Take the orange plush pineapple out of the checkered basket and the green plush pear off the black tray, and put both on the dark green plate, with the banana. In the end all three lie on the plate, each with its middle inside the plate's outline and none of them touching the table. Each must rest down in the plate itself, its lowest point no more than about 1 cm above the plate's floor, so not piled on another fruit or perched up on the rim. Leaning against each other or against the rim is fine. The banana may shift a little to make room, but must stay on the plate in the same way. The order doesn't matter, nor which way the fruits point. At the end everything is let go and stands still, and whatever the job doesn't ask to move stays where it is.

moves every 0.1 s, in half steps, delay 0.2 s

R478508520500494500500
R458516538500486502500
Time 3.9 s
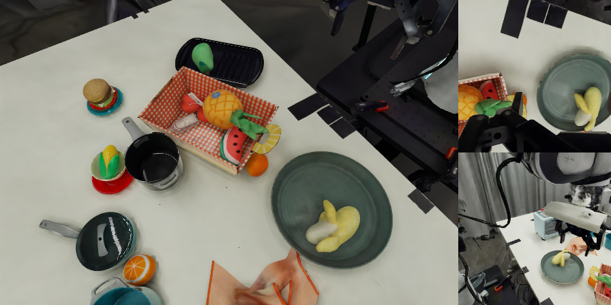C563 R552568328505600494577492437089e656468371

R436524558500480502500
R423526569502476502500
R415526573504474502500
R411524572504474504500
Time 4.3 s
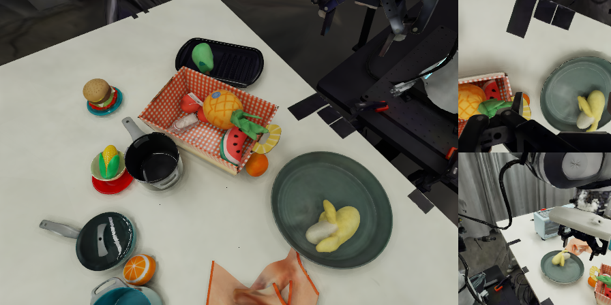C563 R548571333506600493581492441089e654468370

R411524572504474504500
R411524572504474502500
R413524570504474502500
R411524568502474502500
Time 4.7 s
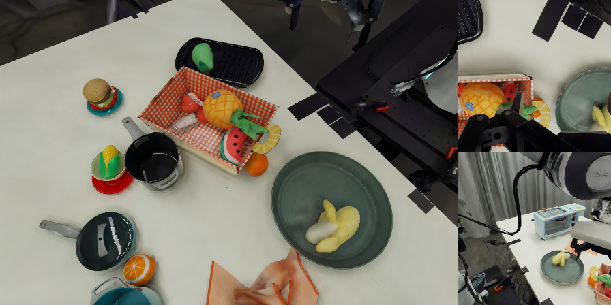C563 R537575344505600495588493453089e644468366

R412524566502474502500
R410524566502474502500
R410526566502474504500
R410526566500474504500
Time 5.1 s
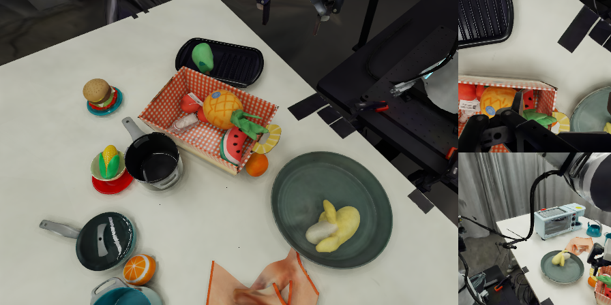C563 R527579354504600497593495464089e635469362

R409526568500476502500
R409526570500476502500
R407526570502474502500
R407526570502474504500
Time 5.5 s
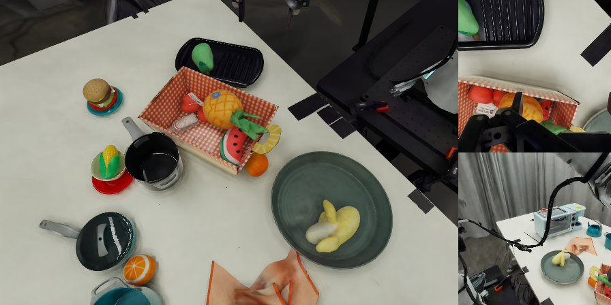C563 R516583364504600497597496475089e624472357

R409528568502474504500
R409530568502474504500
R412534566502474502500
R410538564500474502500
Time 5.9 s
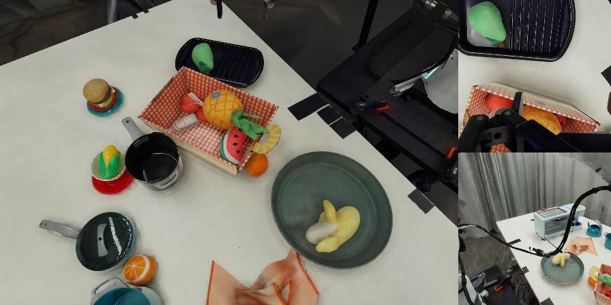C563 R506587374503600499599497487089e613477354

R412546560500474502500
R414550556500474502500
R421558553498474502500
R426560545498474504500
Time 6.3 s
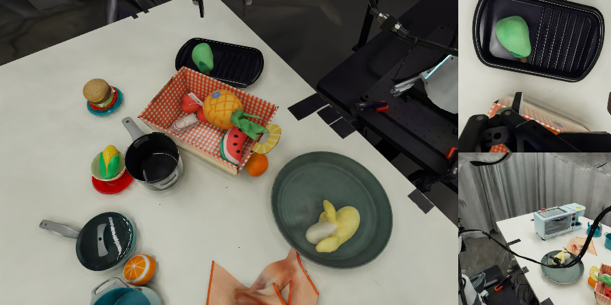C563 R496594384502600500600498498089e602484353

R439546533498480504500
R447542525498482504500
R454538516498484504500
R459534512497486506500
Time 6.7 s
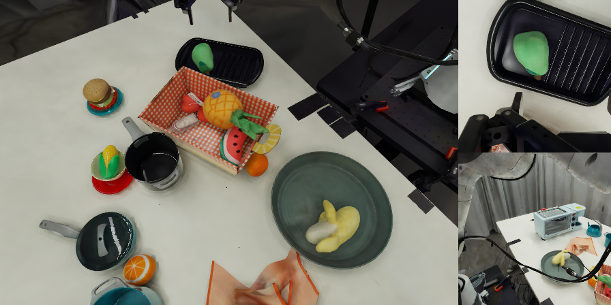C563 R489602390502600501600497508089e593491354

R463530511497488506500
R469524509496490504500
R471518507496490504500
R473516506496492504500
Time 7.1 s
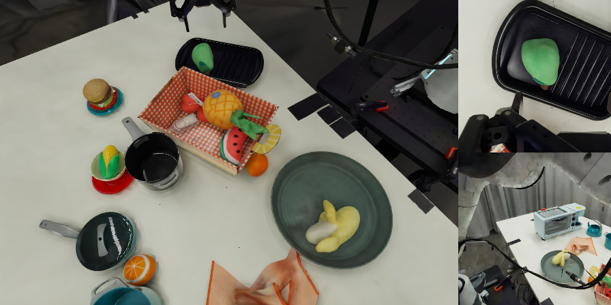C563 R486608392502600501599498514089e589495354

R476516504495492506500
R476516504495492506500
R478516502495492506500
R480512502496494504500
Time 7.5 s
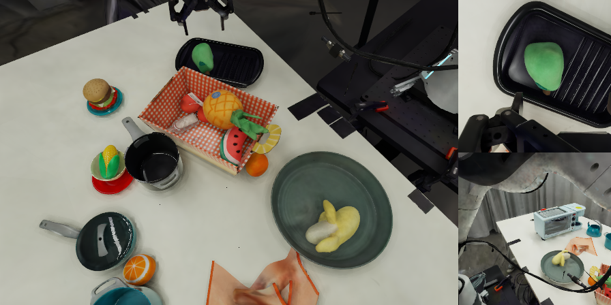C563 R485610393502600501599498517089e588497355

R480506500496496504500
R480502500496496504500
R482498498495496506500
R482498498495498506500
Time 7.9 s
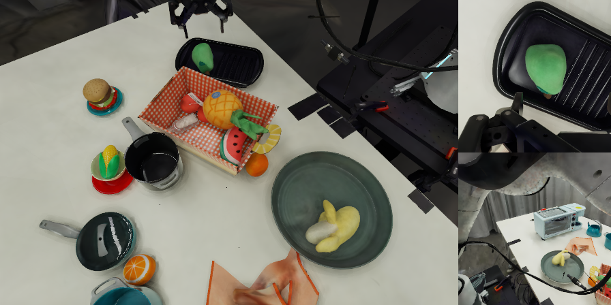C563 R485612393502600501598498518089e587498355

R484498499496498504500
R486498501
R490498501
R496500500
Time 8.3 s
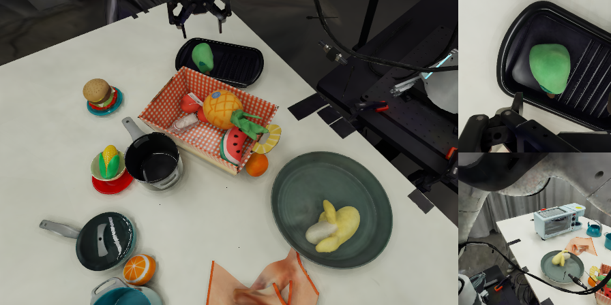C563 R483612393500600500598500519089e586498356

hold
hold
hold
hold
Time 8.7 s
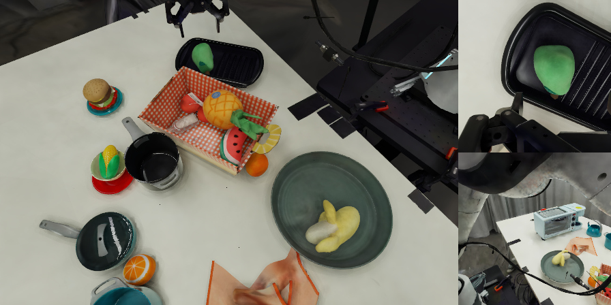C563 R482612393500600500598500519089e586499356

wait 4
R497528506500494500500
R491556511500486500500
R489576513500486500500
R485586515502490502500
R483586512502494504500
R483582508502496504500
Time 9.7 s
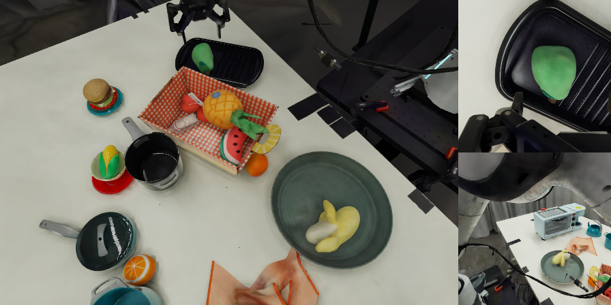C563 R483620394502600499597498525089e583502357

R486566505
R486554505
R486532505
R486514505
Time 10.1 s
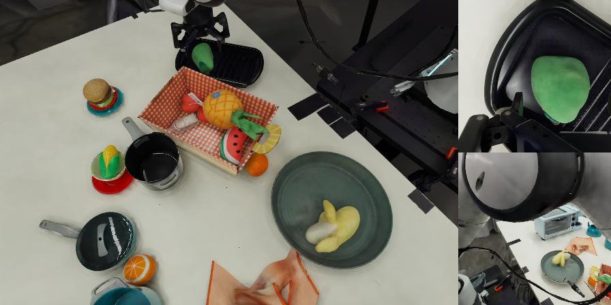C563 R483631394502600499597498526089e580508358

R486504505
R487500505
R490500503501500506460
R492502503502500504460
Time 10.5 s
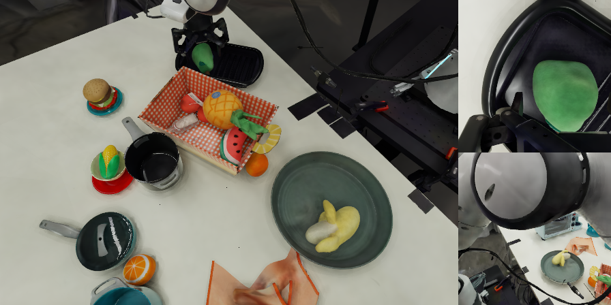C563 R482633394502600499597498526089e579510358

R494502501502500504460
R498502502500500502460
R500502502500500502460
R502502500500500500460
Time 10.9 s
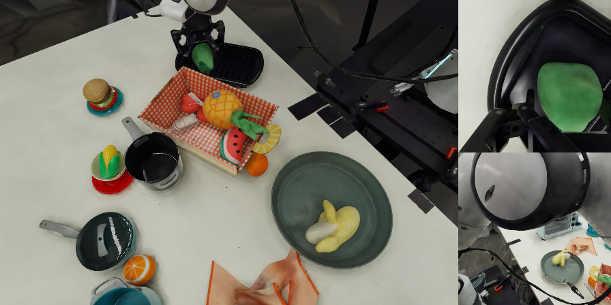C563 R481633395500600500597500526056e579510358

R502502498500500500460
R502502498500500500460
R502502498500500500460
hold
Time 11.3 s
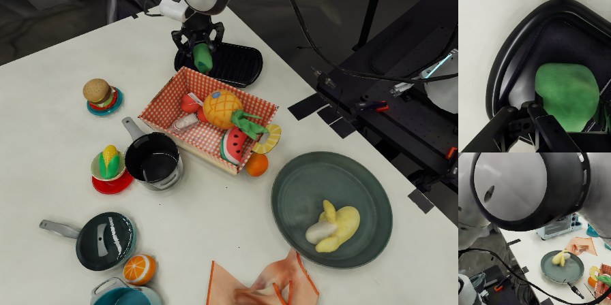C563 R481633395500600500597500526050e579509358

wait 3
R502474498
R502446498
R504404498
R506368499
R512342501
R518332504
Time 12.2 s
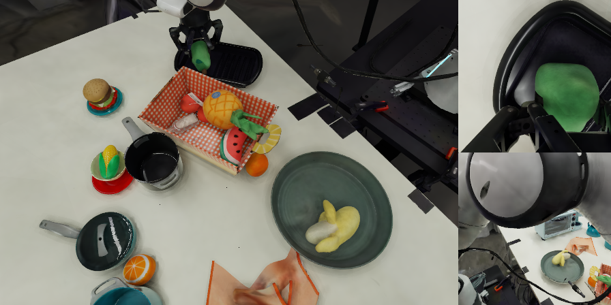C563 R479627394498600499596503526050e581506359

R522376504503502494490
R524422502505504492490
R524464502505504492490
R524488504507504491490
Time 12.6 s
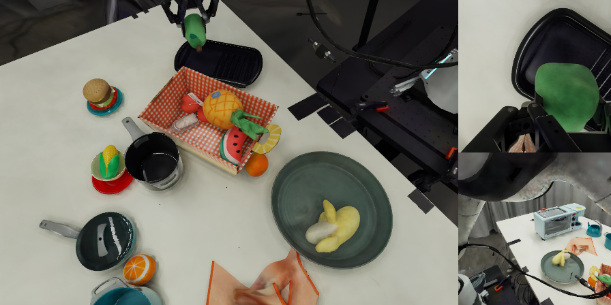C563 R478609394496600497596504528050e585499359

R524492506507506493490
R520490506507506493490
R516488505505504494490
R510488503
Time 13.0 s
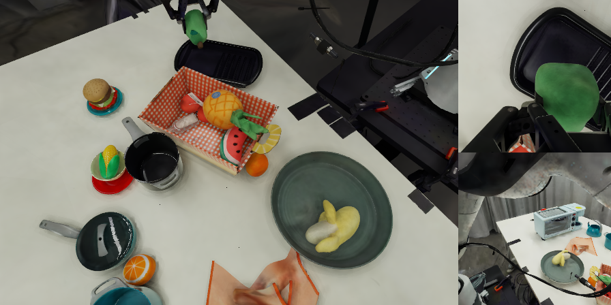C563 R480607394498600499596502528050e587498359

R506488501
R504490500
R502494500
hold
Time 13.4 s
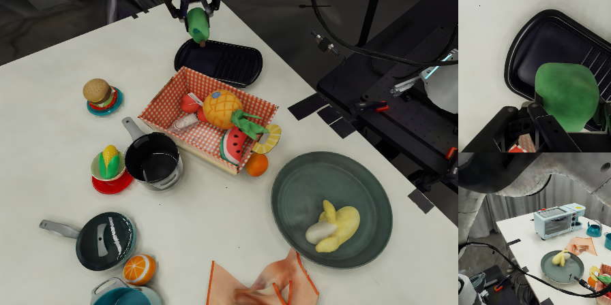C563 R481606395500600500596500527050e587497358

hold
hold
hold
hold
hold
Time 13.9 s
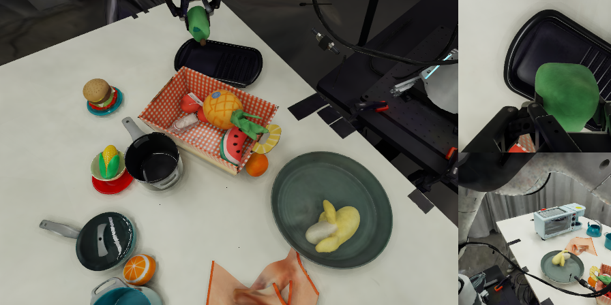C563 R481606395500600500596500526050e587497358

hold
R510490475
R525482450
R537474427500502500490
R546468416
R550468414
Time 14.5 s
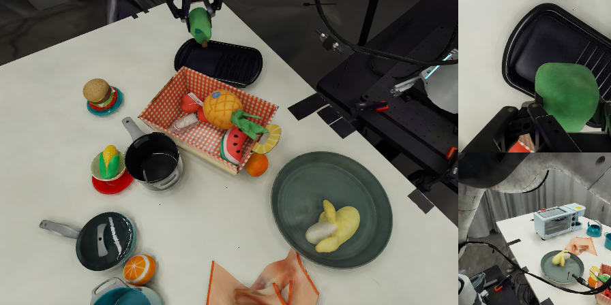C563 R483604390501600500596499527050e590494357

R552470418
R551474422500504504490
R551478424502504504490
R549480424501504506490
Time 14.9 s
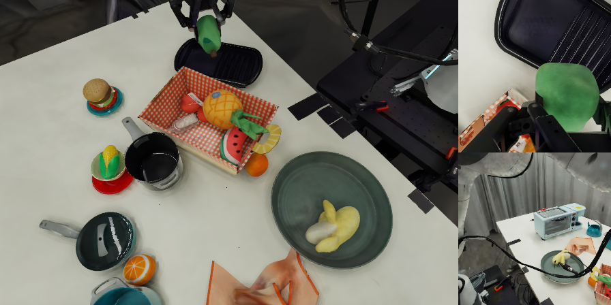C563 R490600376502600499596498527050e597488353

R549482424501504506490
R547484422499504506490
R547486422500504504490
R545488422500504504490
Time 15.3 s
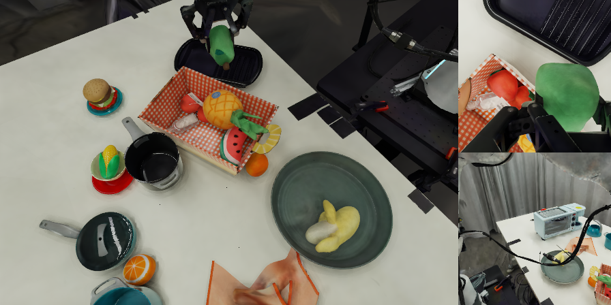C563 R498598363502600500597498526050e605482350

R543490422502504504490
R542492419501504506490
R540494417499504506490
R540496417499504506490
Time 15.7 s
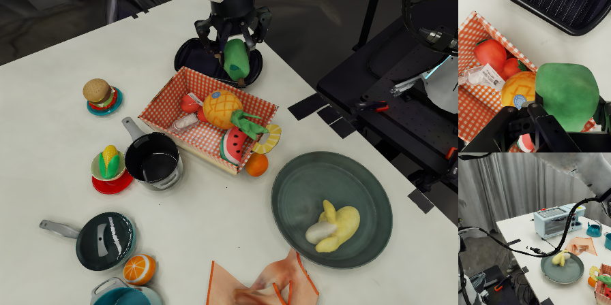C563 R506597350503600500597497525050e611478349

R540496419499504506490
R537496421499504506490
R538496419499504506490
R538496419499504506490
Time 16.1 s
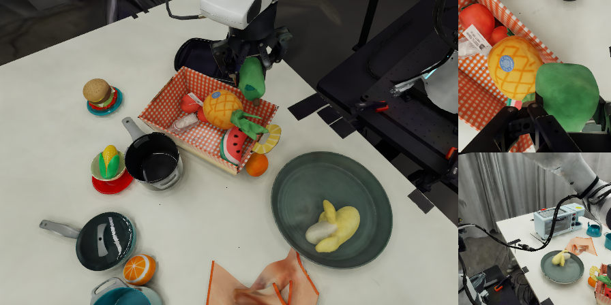C563 R513597337502600500597498524050e616476348

R536494419499504506490
R536494419499504506490
R534494419499504506490
R534496419499504506490
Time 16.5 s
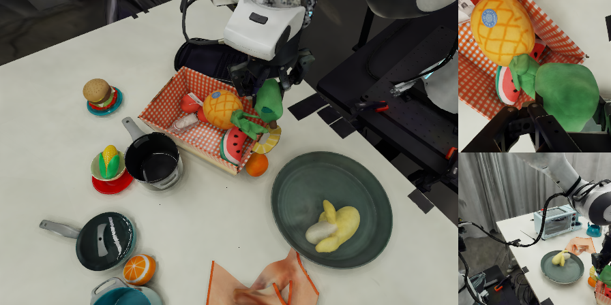C563 R520597324502600500597498524050e621474347

R534498419499504506490
R532502419499504506490
R532504419499504506490
R532510419499504506490
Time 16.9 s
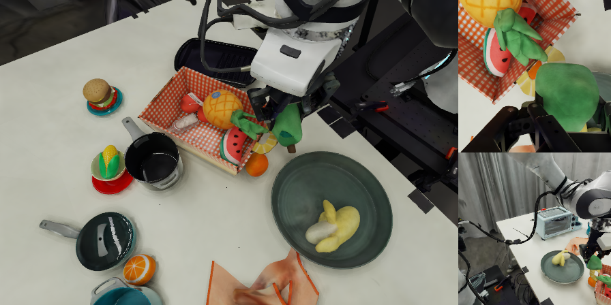C563 R528597311502600500597498523050e624473346

R530514418499504506490
R527526422498504504490
R525538426498506504490
R514558439497506506490
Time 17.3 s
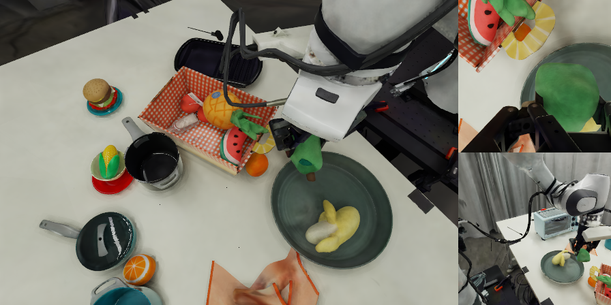C563 R534599300502600501597498523050e625473344

R505578450497506506490
R493596467498506504490
R486606479498506504490
R481604486498506504490
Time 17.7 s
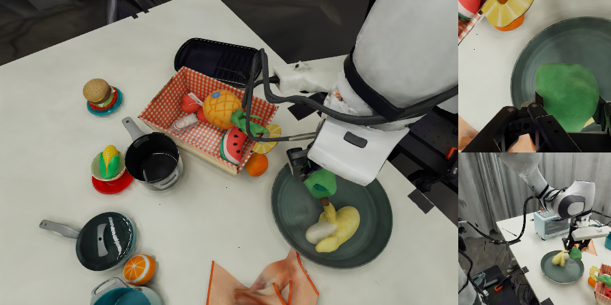C563 R540607291500600500597500522050e623475339

R479596488496504504490
R479580488496504504490
R477554488
R477544490
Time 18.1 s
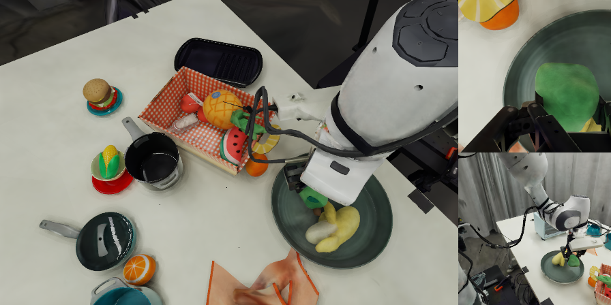C563 R540621291499600501598501521050e618478334

R477538490
R477536490494500501490
R477530490
R477530492
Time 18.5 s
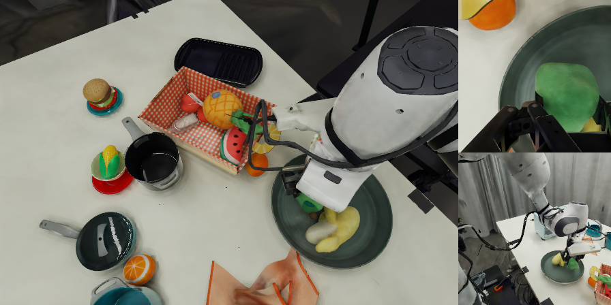C563 R540625291499600501598501520050e616480331

R475528492
R475528492
R480526494498500500490
R484522497
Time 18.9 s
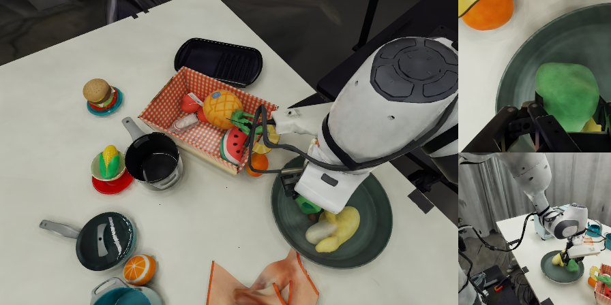C563 R541628291499600500598501520050e614482330

R484518497498500498490
R484514495
R482512494
R483512492
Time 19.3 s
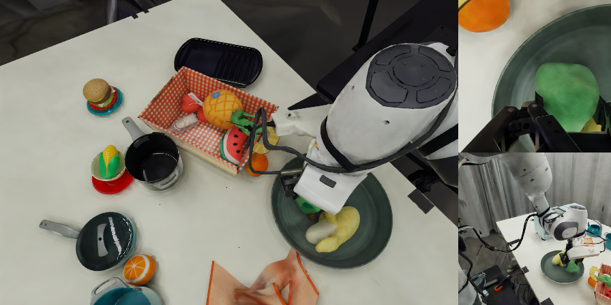C563 R541630291500600501598500520050e613482330

R483512492
R483512492
R481510492
R482508494
R486506495
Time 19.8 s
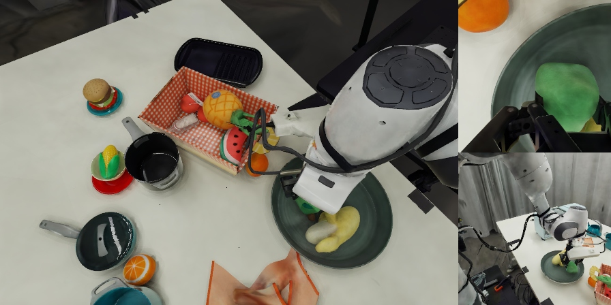C563 R541630291500600501598500520050e613483329

R494502497
hold
hold
R502496500
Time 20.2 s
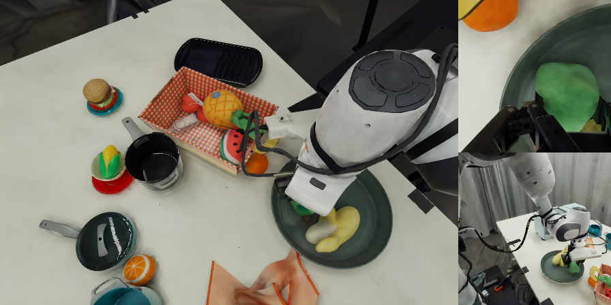C563 R539632291500600500598500520050e611484329

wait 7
R502496500500500500525
R502496500500500500525
R502490500500500500525
R502482502500500500518
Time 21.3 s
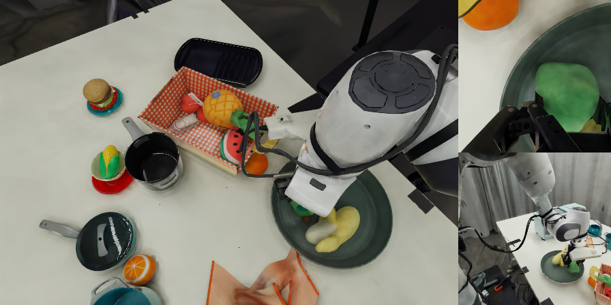C563 R539632290500600500598500520057e611484329

R504454502500500500508
R506430505
R505394509502494498500
R505366514504488500500
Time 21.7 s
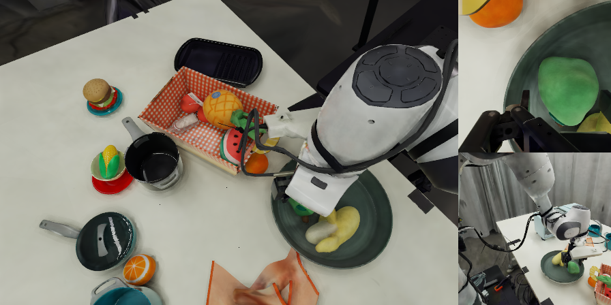C563 R538628289500600498598501520075e614482331

R493354530504474500500
R484352543504464500500
R471378556504462500500
R460406567504462500500
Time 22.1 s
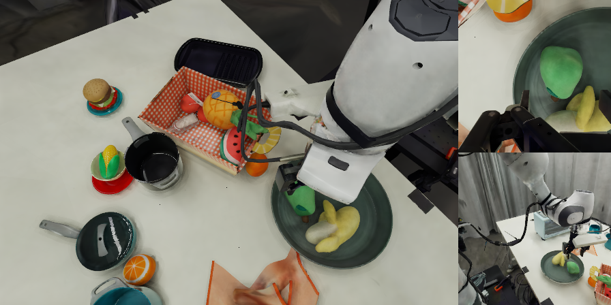C563 R537608290500600498595501530075e621476338

R451440574506464501500
R445462577506466499500
R439482579506466499500
R434494580506466499500
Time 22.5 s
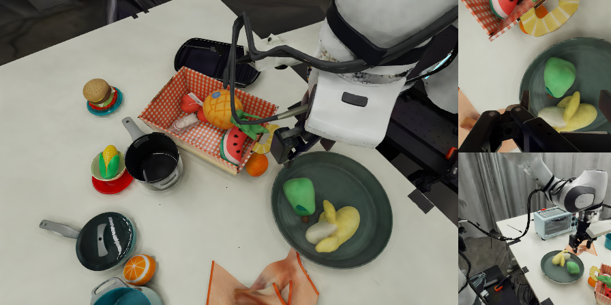C563 R530594299499600497588502547075e626472345

R431502578506466499500
R427510576506468499500
R427518570506468499500
R432522562506472497500
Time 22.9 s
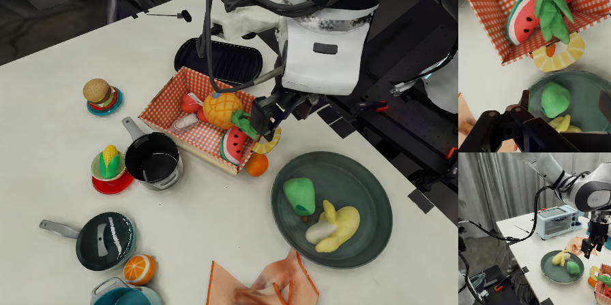C563 R523591310499600497580503560075e624473347

R443522549504476496500
R452522540504482496500
R459522530502484496500
R466520525502488496500
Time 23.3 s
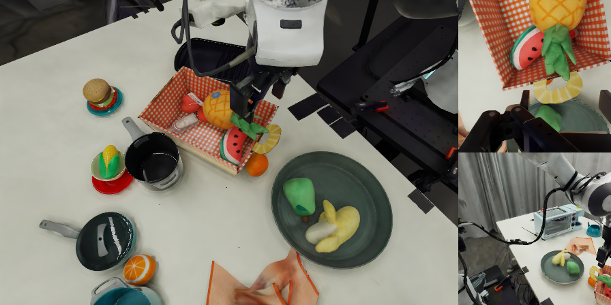C563 R514593320498600499570502571075e620474347

R472518518502492496500
R476518516502494496500
R479518514502494496500
R479520514502494496500
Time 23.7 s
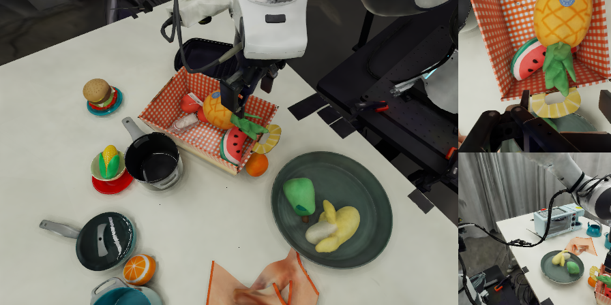C563 R510594323498600499566502575075e617475346

R478520516502494496500
R478522516502494496500
R481520514502494496500
R483518510
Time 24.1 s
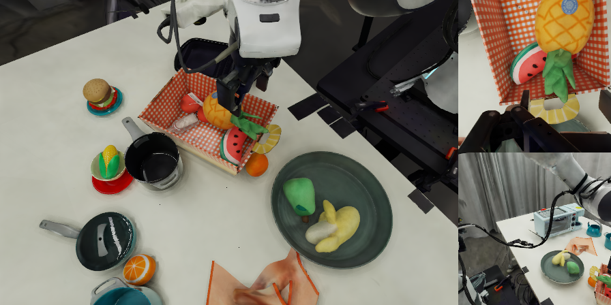C563 R509595325498600499564502577075e616476346

R485516507
R487514505
R490512503
R490512503
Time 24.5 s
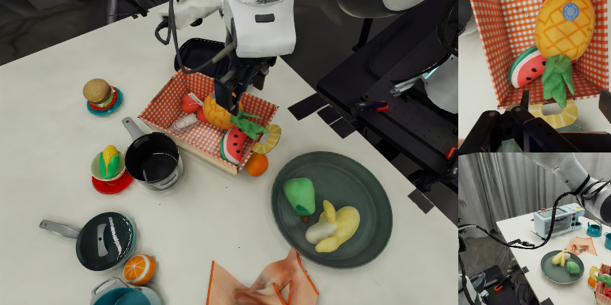C563 R508595325499600499562502578075e614477346

R492512503
R494508503
R496504502
hold
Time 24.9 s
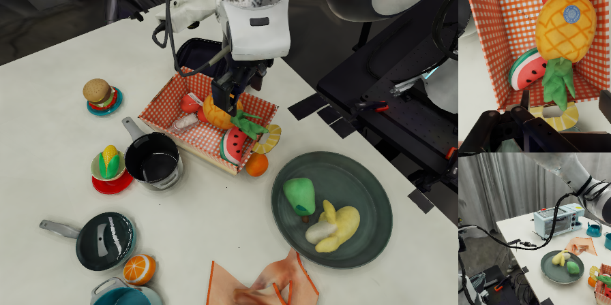C563 R507597326500600499562501578075e613478345

hold
R502498498
R504498498
R504498498
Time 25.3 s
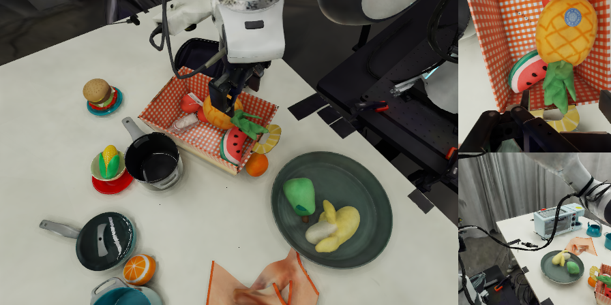C563 R506597326500600500562500578075e612478345

R504498498
R504498498
R504498500
R504498500
R504498500
R506528501
R506558499
R506586499
R500606498500498502500
R496602498
R492590497
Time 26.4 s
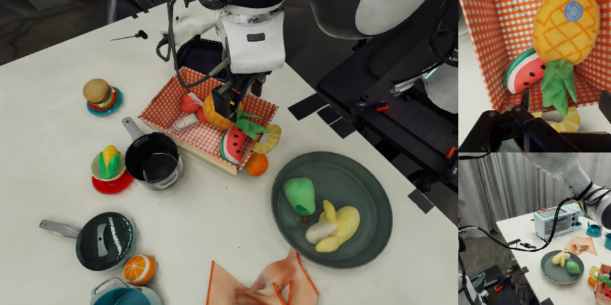C563 R508605326502600499562499578075e610480343

R490572495
R490558495
R492538495
R492524495
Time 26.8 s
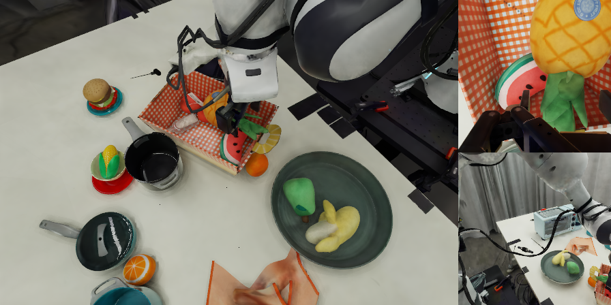C563 R508616326502600500562498578075e605484341

R492512495
R492508495
R492508495498498504460
R494508497500498504460
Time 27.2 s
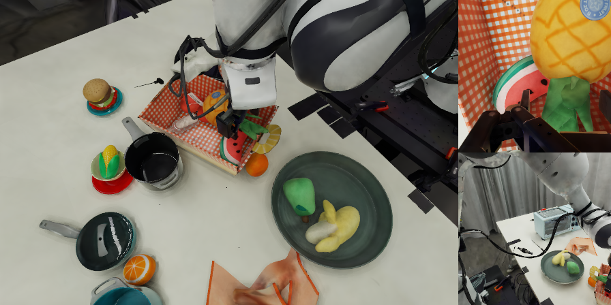C563 R508618326502600500562499578075e603485340

R498508500500500502460
R500506502500500502460
R502504502500500500460
R502500502500500500460
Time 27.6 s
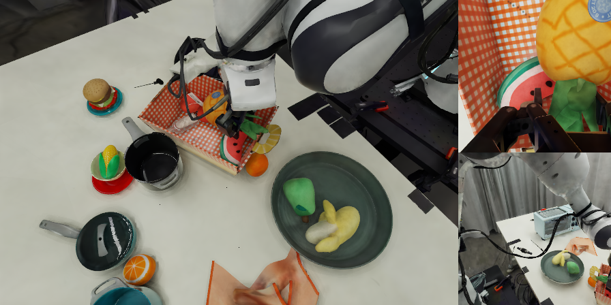C563 R507619325500600499562500579042e603485340

R500498502500500500467
R500498502502500500470
R500498500502500500472
R500498500502500500472
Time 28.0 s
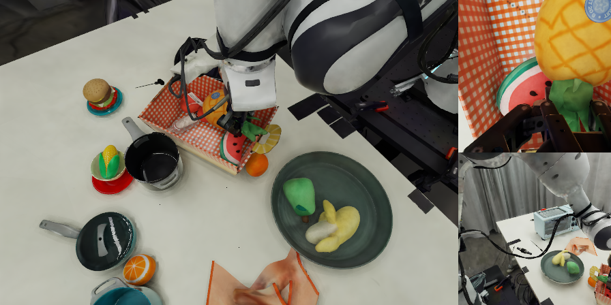C563 R507619326500600499562501579029e603485340

R500498500502500500472
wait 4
R500468500
R500436500
R502390500
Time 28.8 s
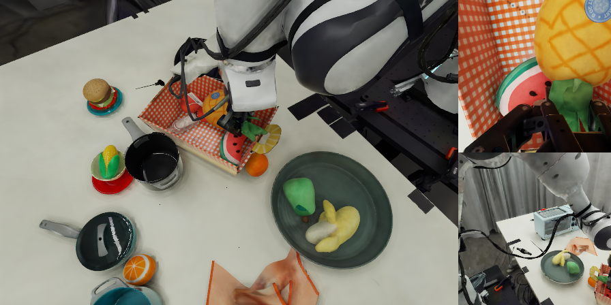C563 R507619326500600500561500579029e604484341

R504354500
R508330503
R510324503
R512374503
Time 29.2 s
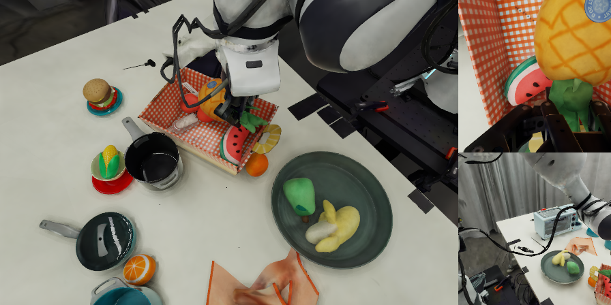C563 R506607325499600500560501580029e608481343

R512426503
R512474503
R508498503501504494490
R504502502
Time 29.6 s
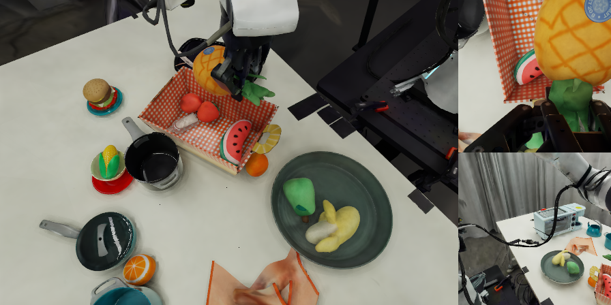C563 R507588325498600499561502580029e616476347

hold
R496500500
R494498497
R494498495
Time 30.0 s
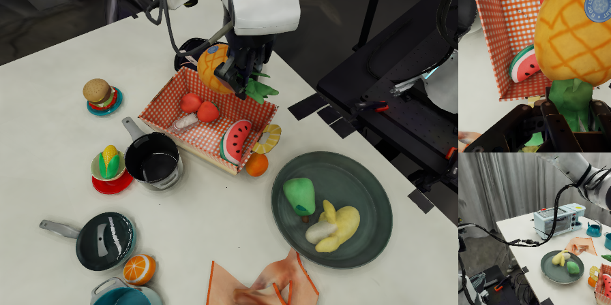C563 R508588326500600500562500579029e617476347

R494498495
R496500496
hold
hold
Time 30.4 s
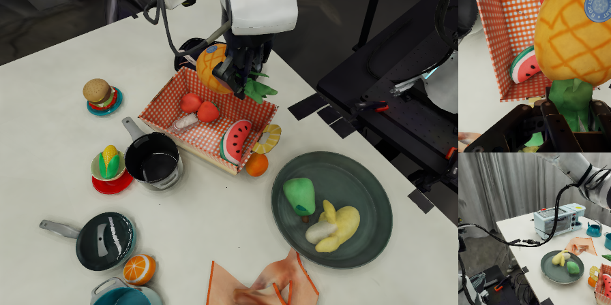C563 R507588326500600500562500579029e616476347

hold
hold
hold
hold
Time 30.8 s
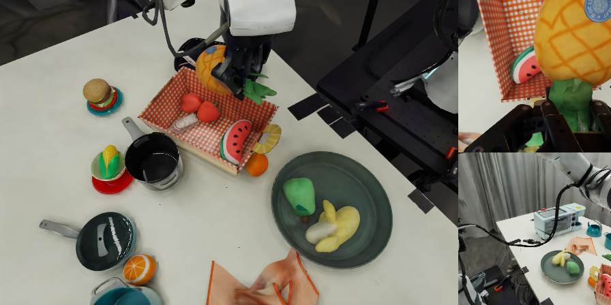C563 R507588326500600500562500579029e616476347

hold
R527500486
R553500471
R578500459
R597496453
R605494453
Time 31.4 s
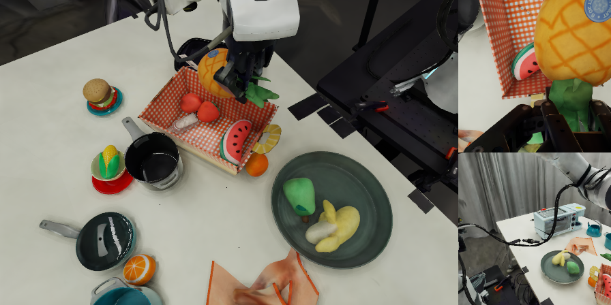C563 R510589322502600499562499579029e618475347

R606492458501500506490
R604494461501500508490
R604496463501500508490
R602500463501500508490
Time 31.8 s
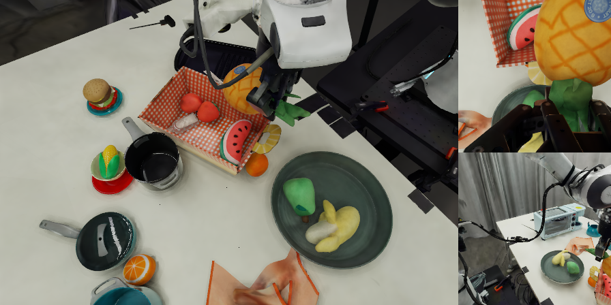C563 R523589313504600499562498579029e624473348

R602502463501500508490
R600504463501498508490
R598506463501498510490
R596508463501498510490
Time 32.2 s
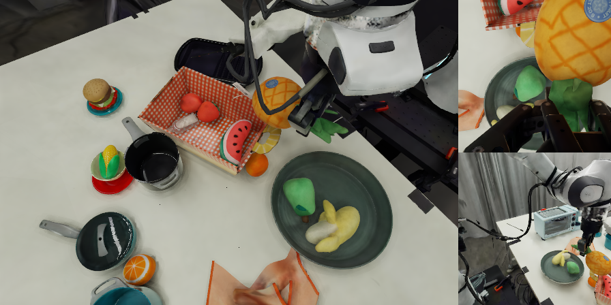C563 R537590306504600499562498578029e631470350

R594510464501500510490
R594512464501500510490
R592512464499500510490
R590518464499500510490
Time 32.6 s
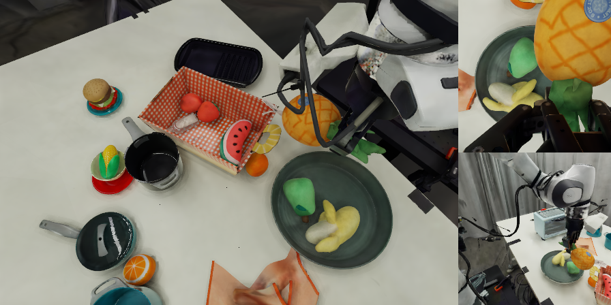C563 R550592298504600500562498578029e637469352

R588522466499500510490
R586530466499500508490
R581538467499500508490
R571552472499500508490
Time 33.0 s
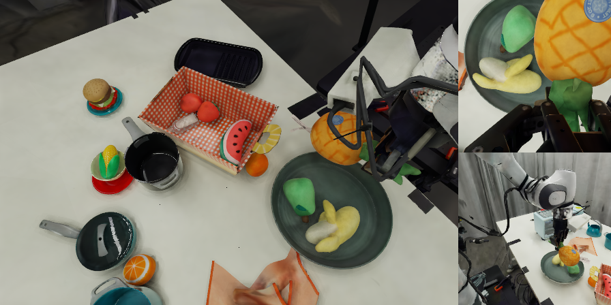C563 R562596290504600500562498578029e640468352

R563564476497500510490
R546580484497500510490
R531592491497500508490
R516572497497500506490
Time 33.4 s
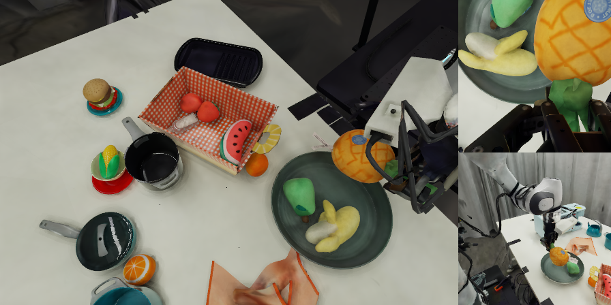C563 R572603285502600500562499578029e640469350

R508568501
R502562498497500506490
R502546498497500506490
R504546500497498506490
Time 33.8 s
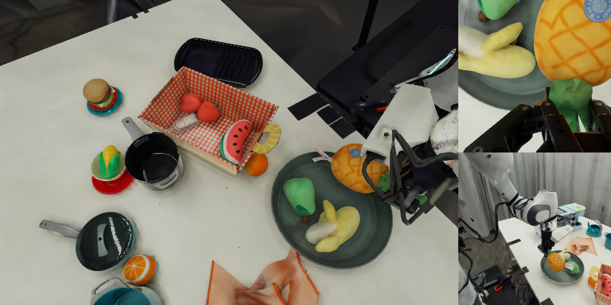C563 R573614285501600500562500578029e636470345

R506542501497498506490
R506540501495498506490
R506536501495498506490
R508524501497498506490
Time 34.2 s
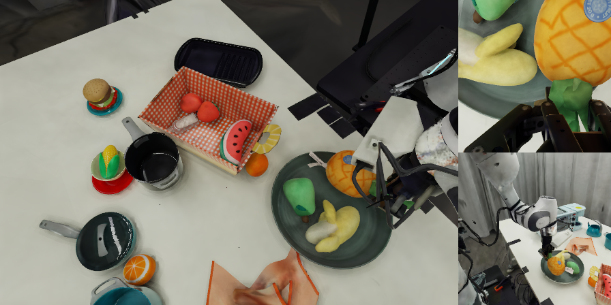C563 R573620285501600500563500578029e632471341

R508520501
R508518499
R506516499
R512514503498498502490
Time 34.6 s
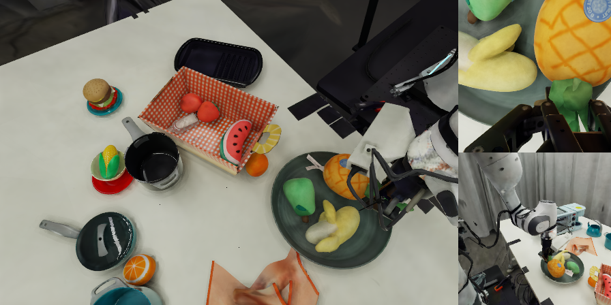C563 R573624285500600499563500578028e629473339

R515512507500498500490
R515508507
R514504505
R512502503
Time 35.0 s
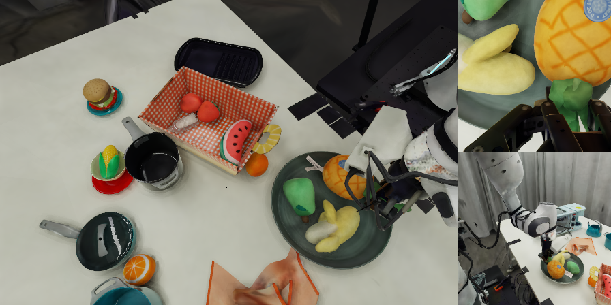C563 R574626286501600500563499578028e628473338

R512502503
R512502503
R512500503
R508500503
R506498505
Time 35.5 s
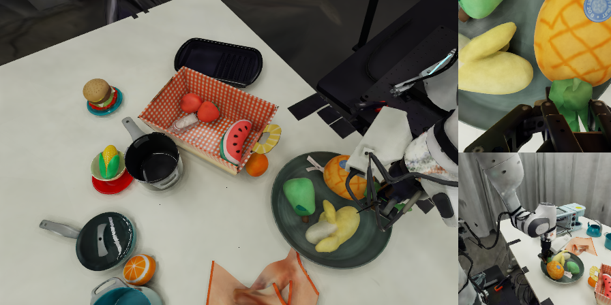C563 R574626286501600500562499578028e628473338

R502496504
R500494504
R500494504
R500494504
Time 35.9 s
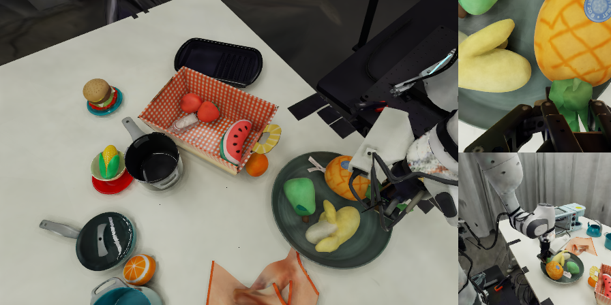C563 R575627286500600499562500579028e628473338

R500496502
hold
hold
hold
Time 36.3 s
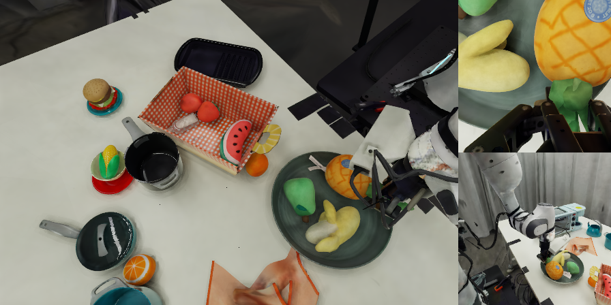C563 R575626286500600499562501578028e629473338

hold
R498500500502500500540
R498498500502500500540
R498492500502500500540
R498484500502500500535
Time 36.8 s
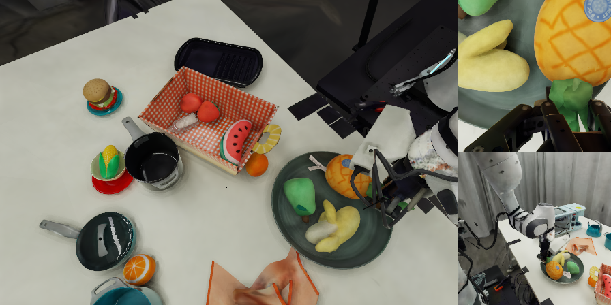C563 R575626286500600499562501579033e629473339

R498456500502500500526
R500430500500502500516
R500392500500502500507
R500364500
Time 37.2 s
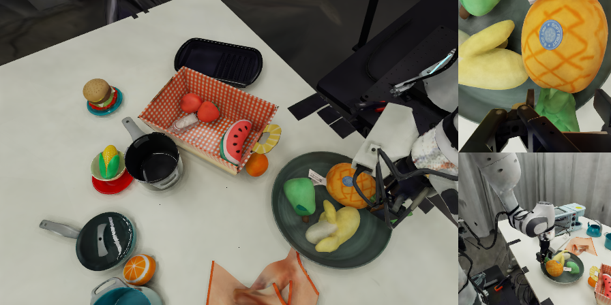C563 R575622286500600500561500579073e633471342

R500348500
R500342500
R500386500
R500434500
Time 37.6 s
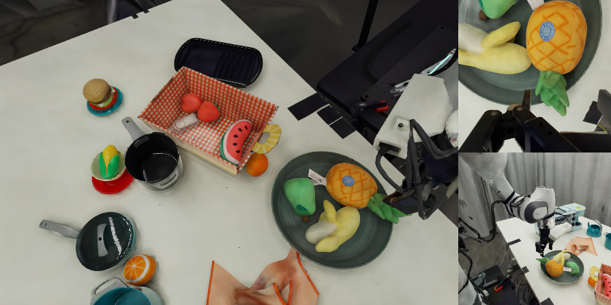C563 R575602286500600500562500579073e643468352

R500478500
hold
R500510498
R498508498
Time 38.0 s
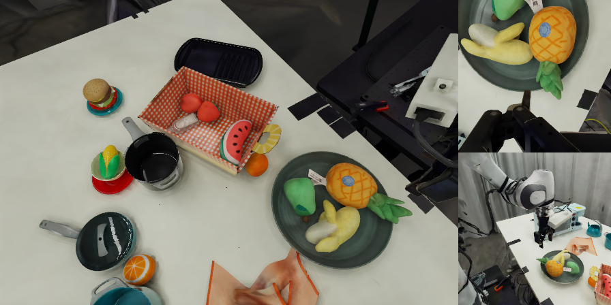C563 R575593287499600499562502579073e650467358

R496506496
R496502496
R495500493
R497498494
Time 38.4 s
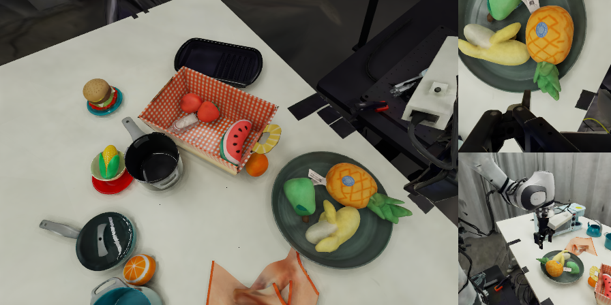C563 R576595287500600500562500578073e649467358

R499498494
R500498496
R502498496
hold
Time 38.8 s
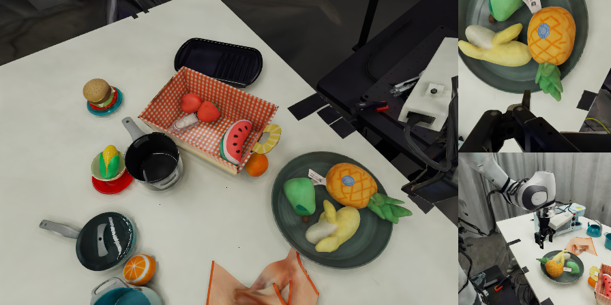C563 R575595287500600500562501578073e648467357

hold
hold
hold
hold
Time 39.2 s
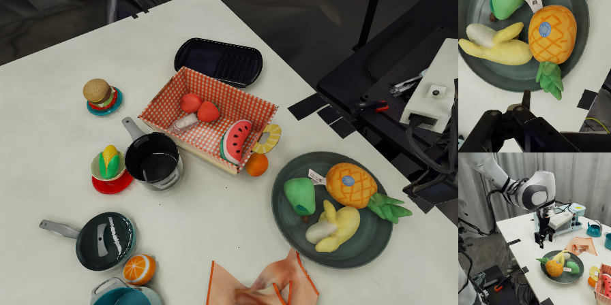C563 R575594286500600500562501578073e648467357

hold
hold
hold
hold
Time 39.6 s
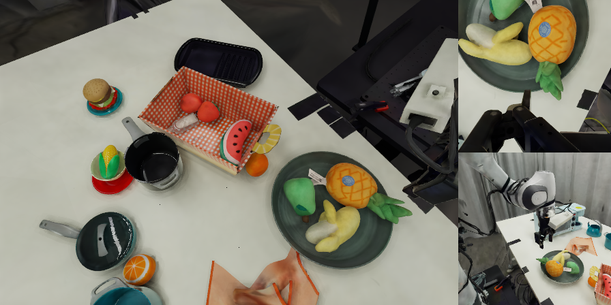C563 R575594286500600500562500578073e648467357

hold
hold
hold
hold
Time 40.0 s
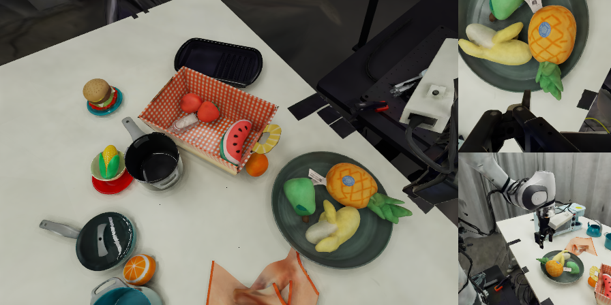C563 R575594286500600500562500578073e648467357

hold
hold
hold
hold
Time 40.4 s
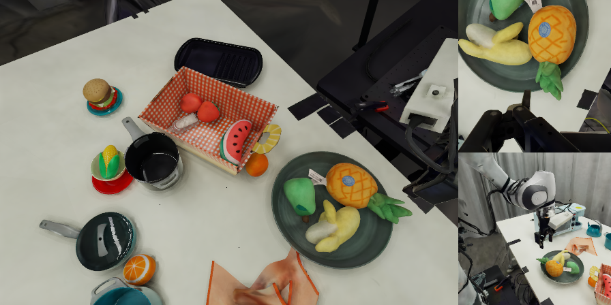C563 R575594286500600500562500578073e648467357

done
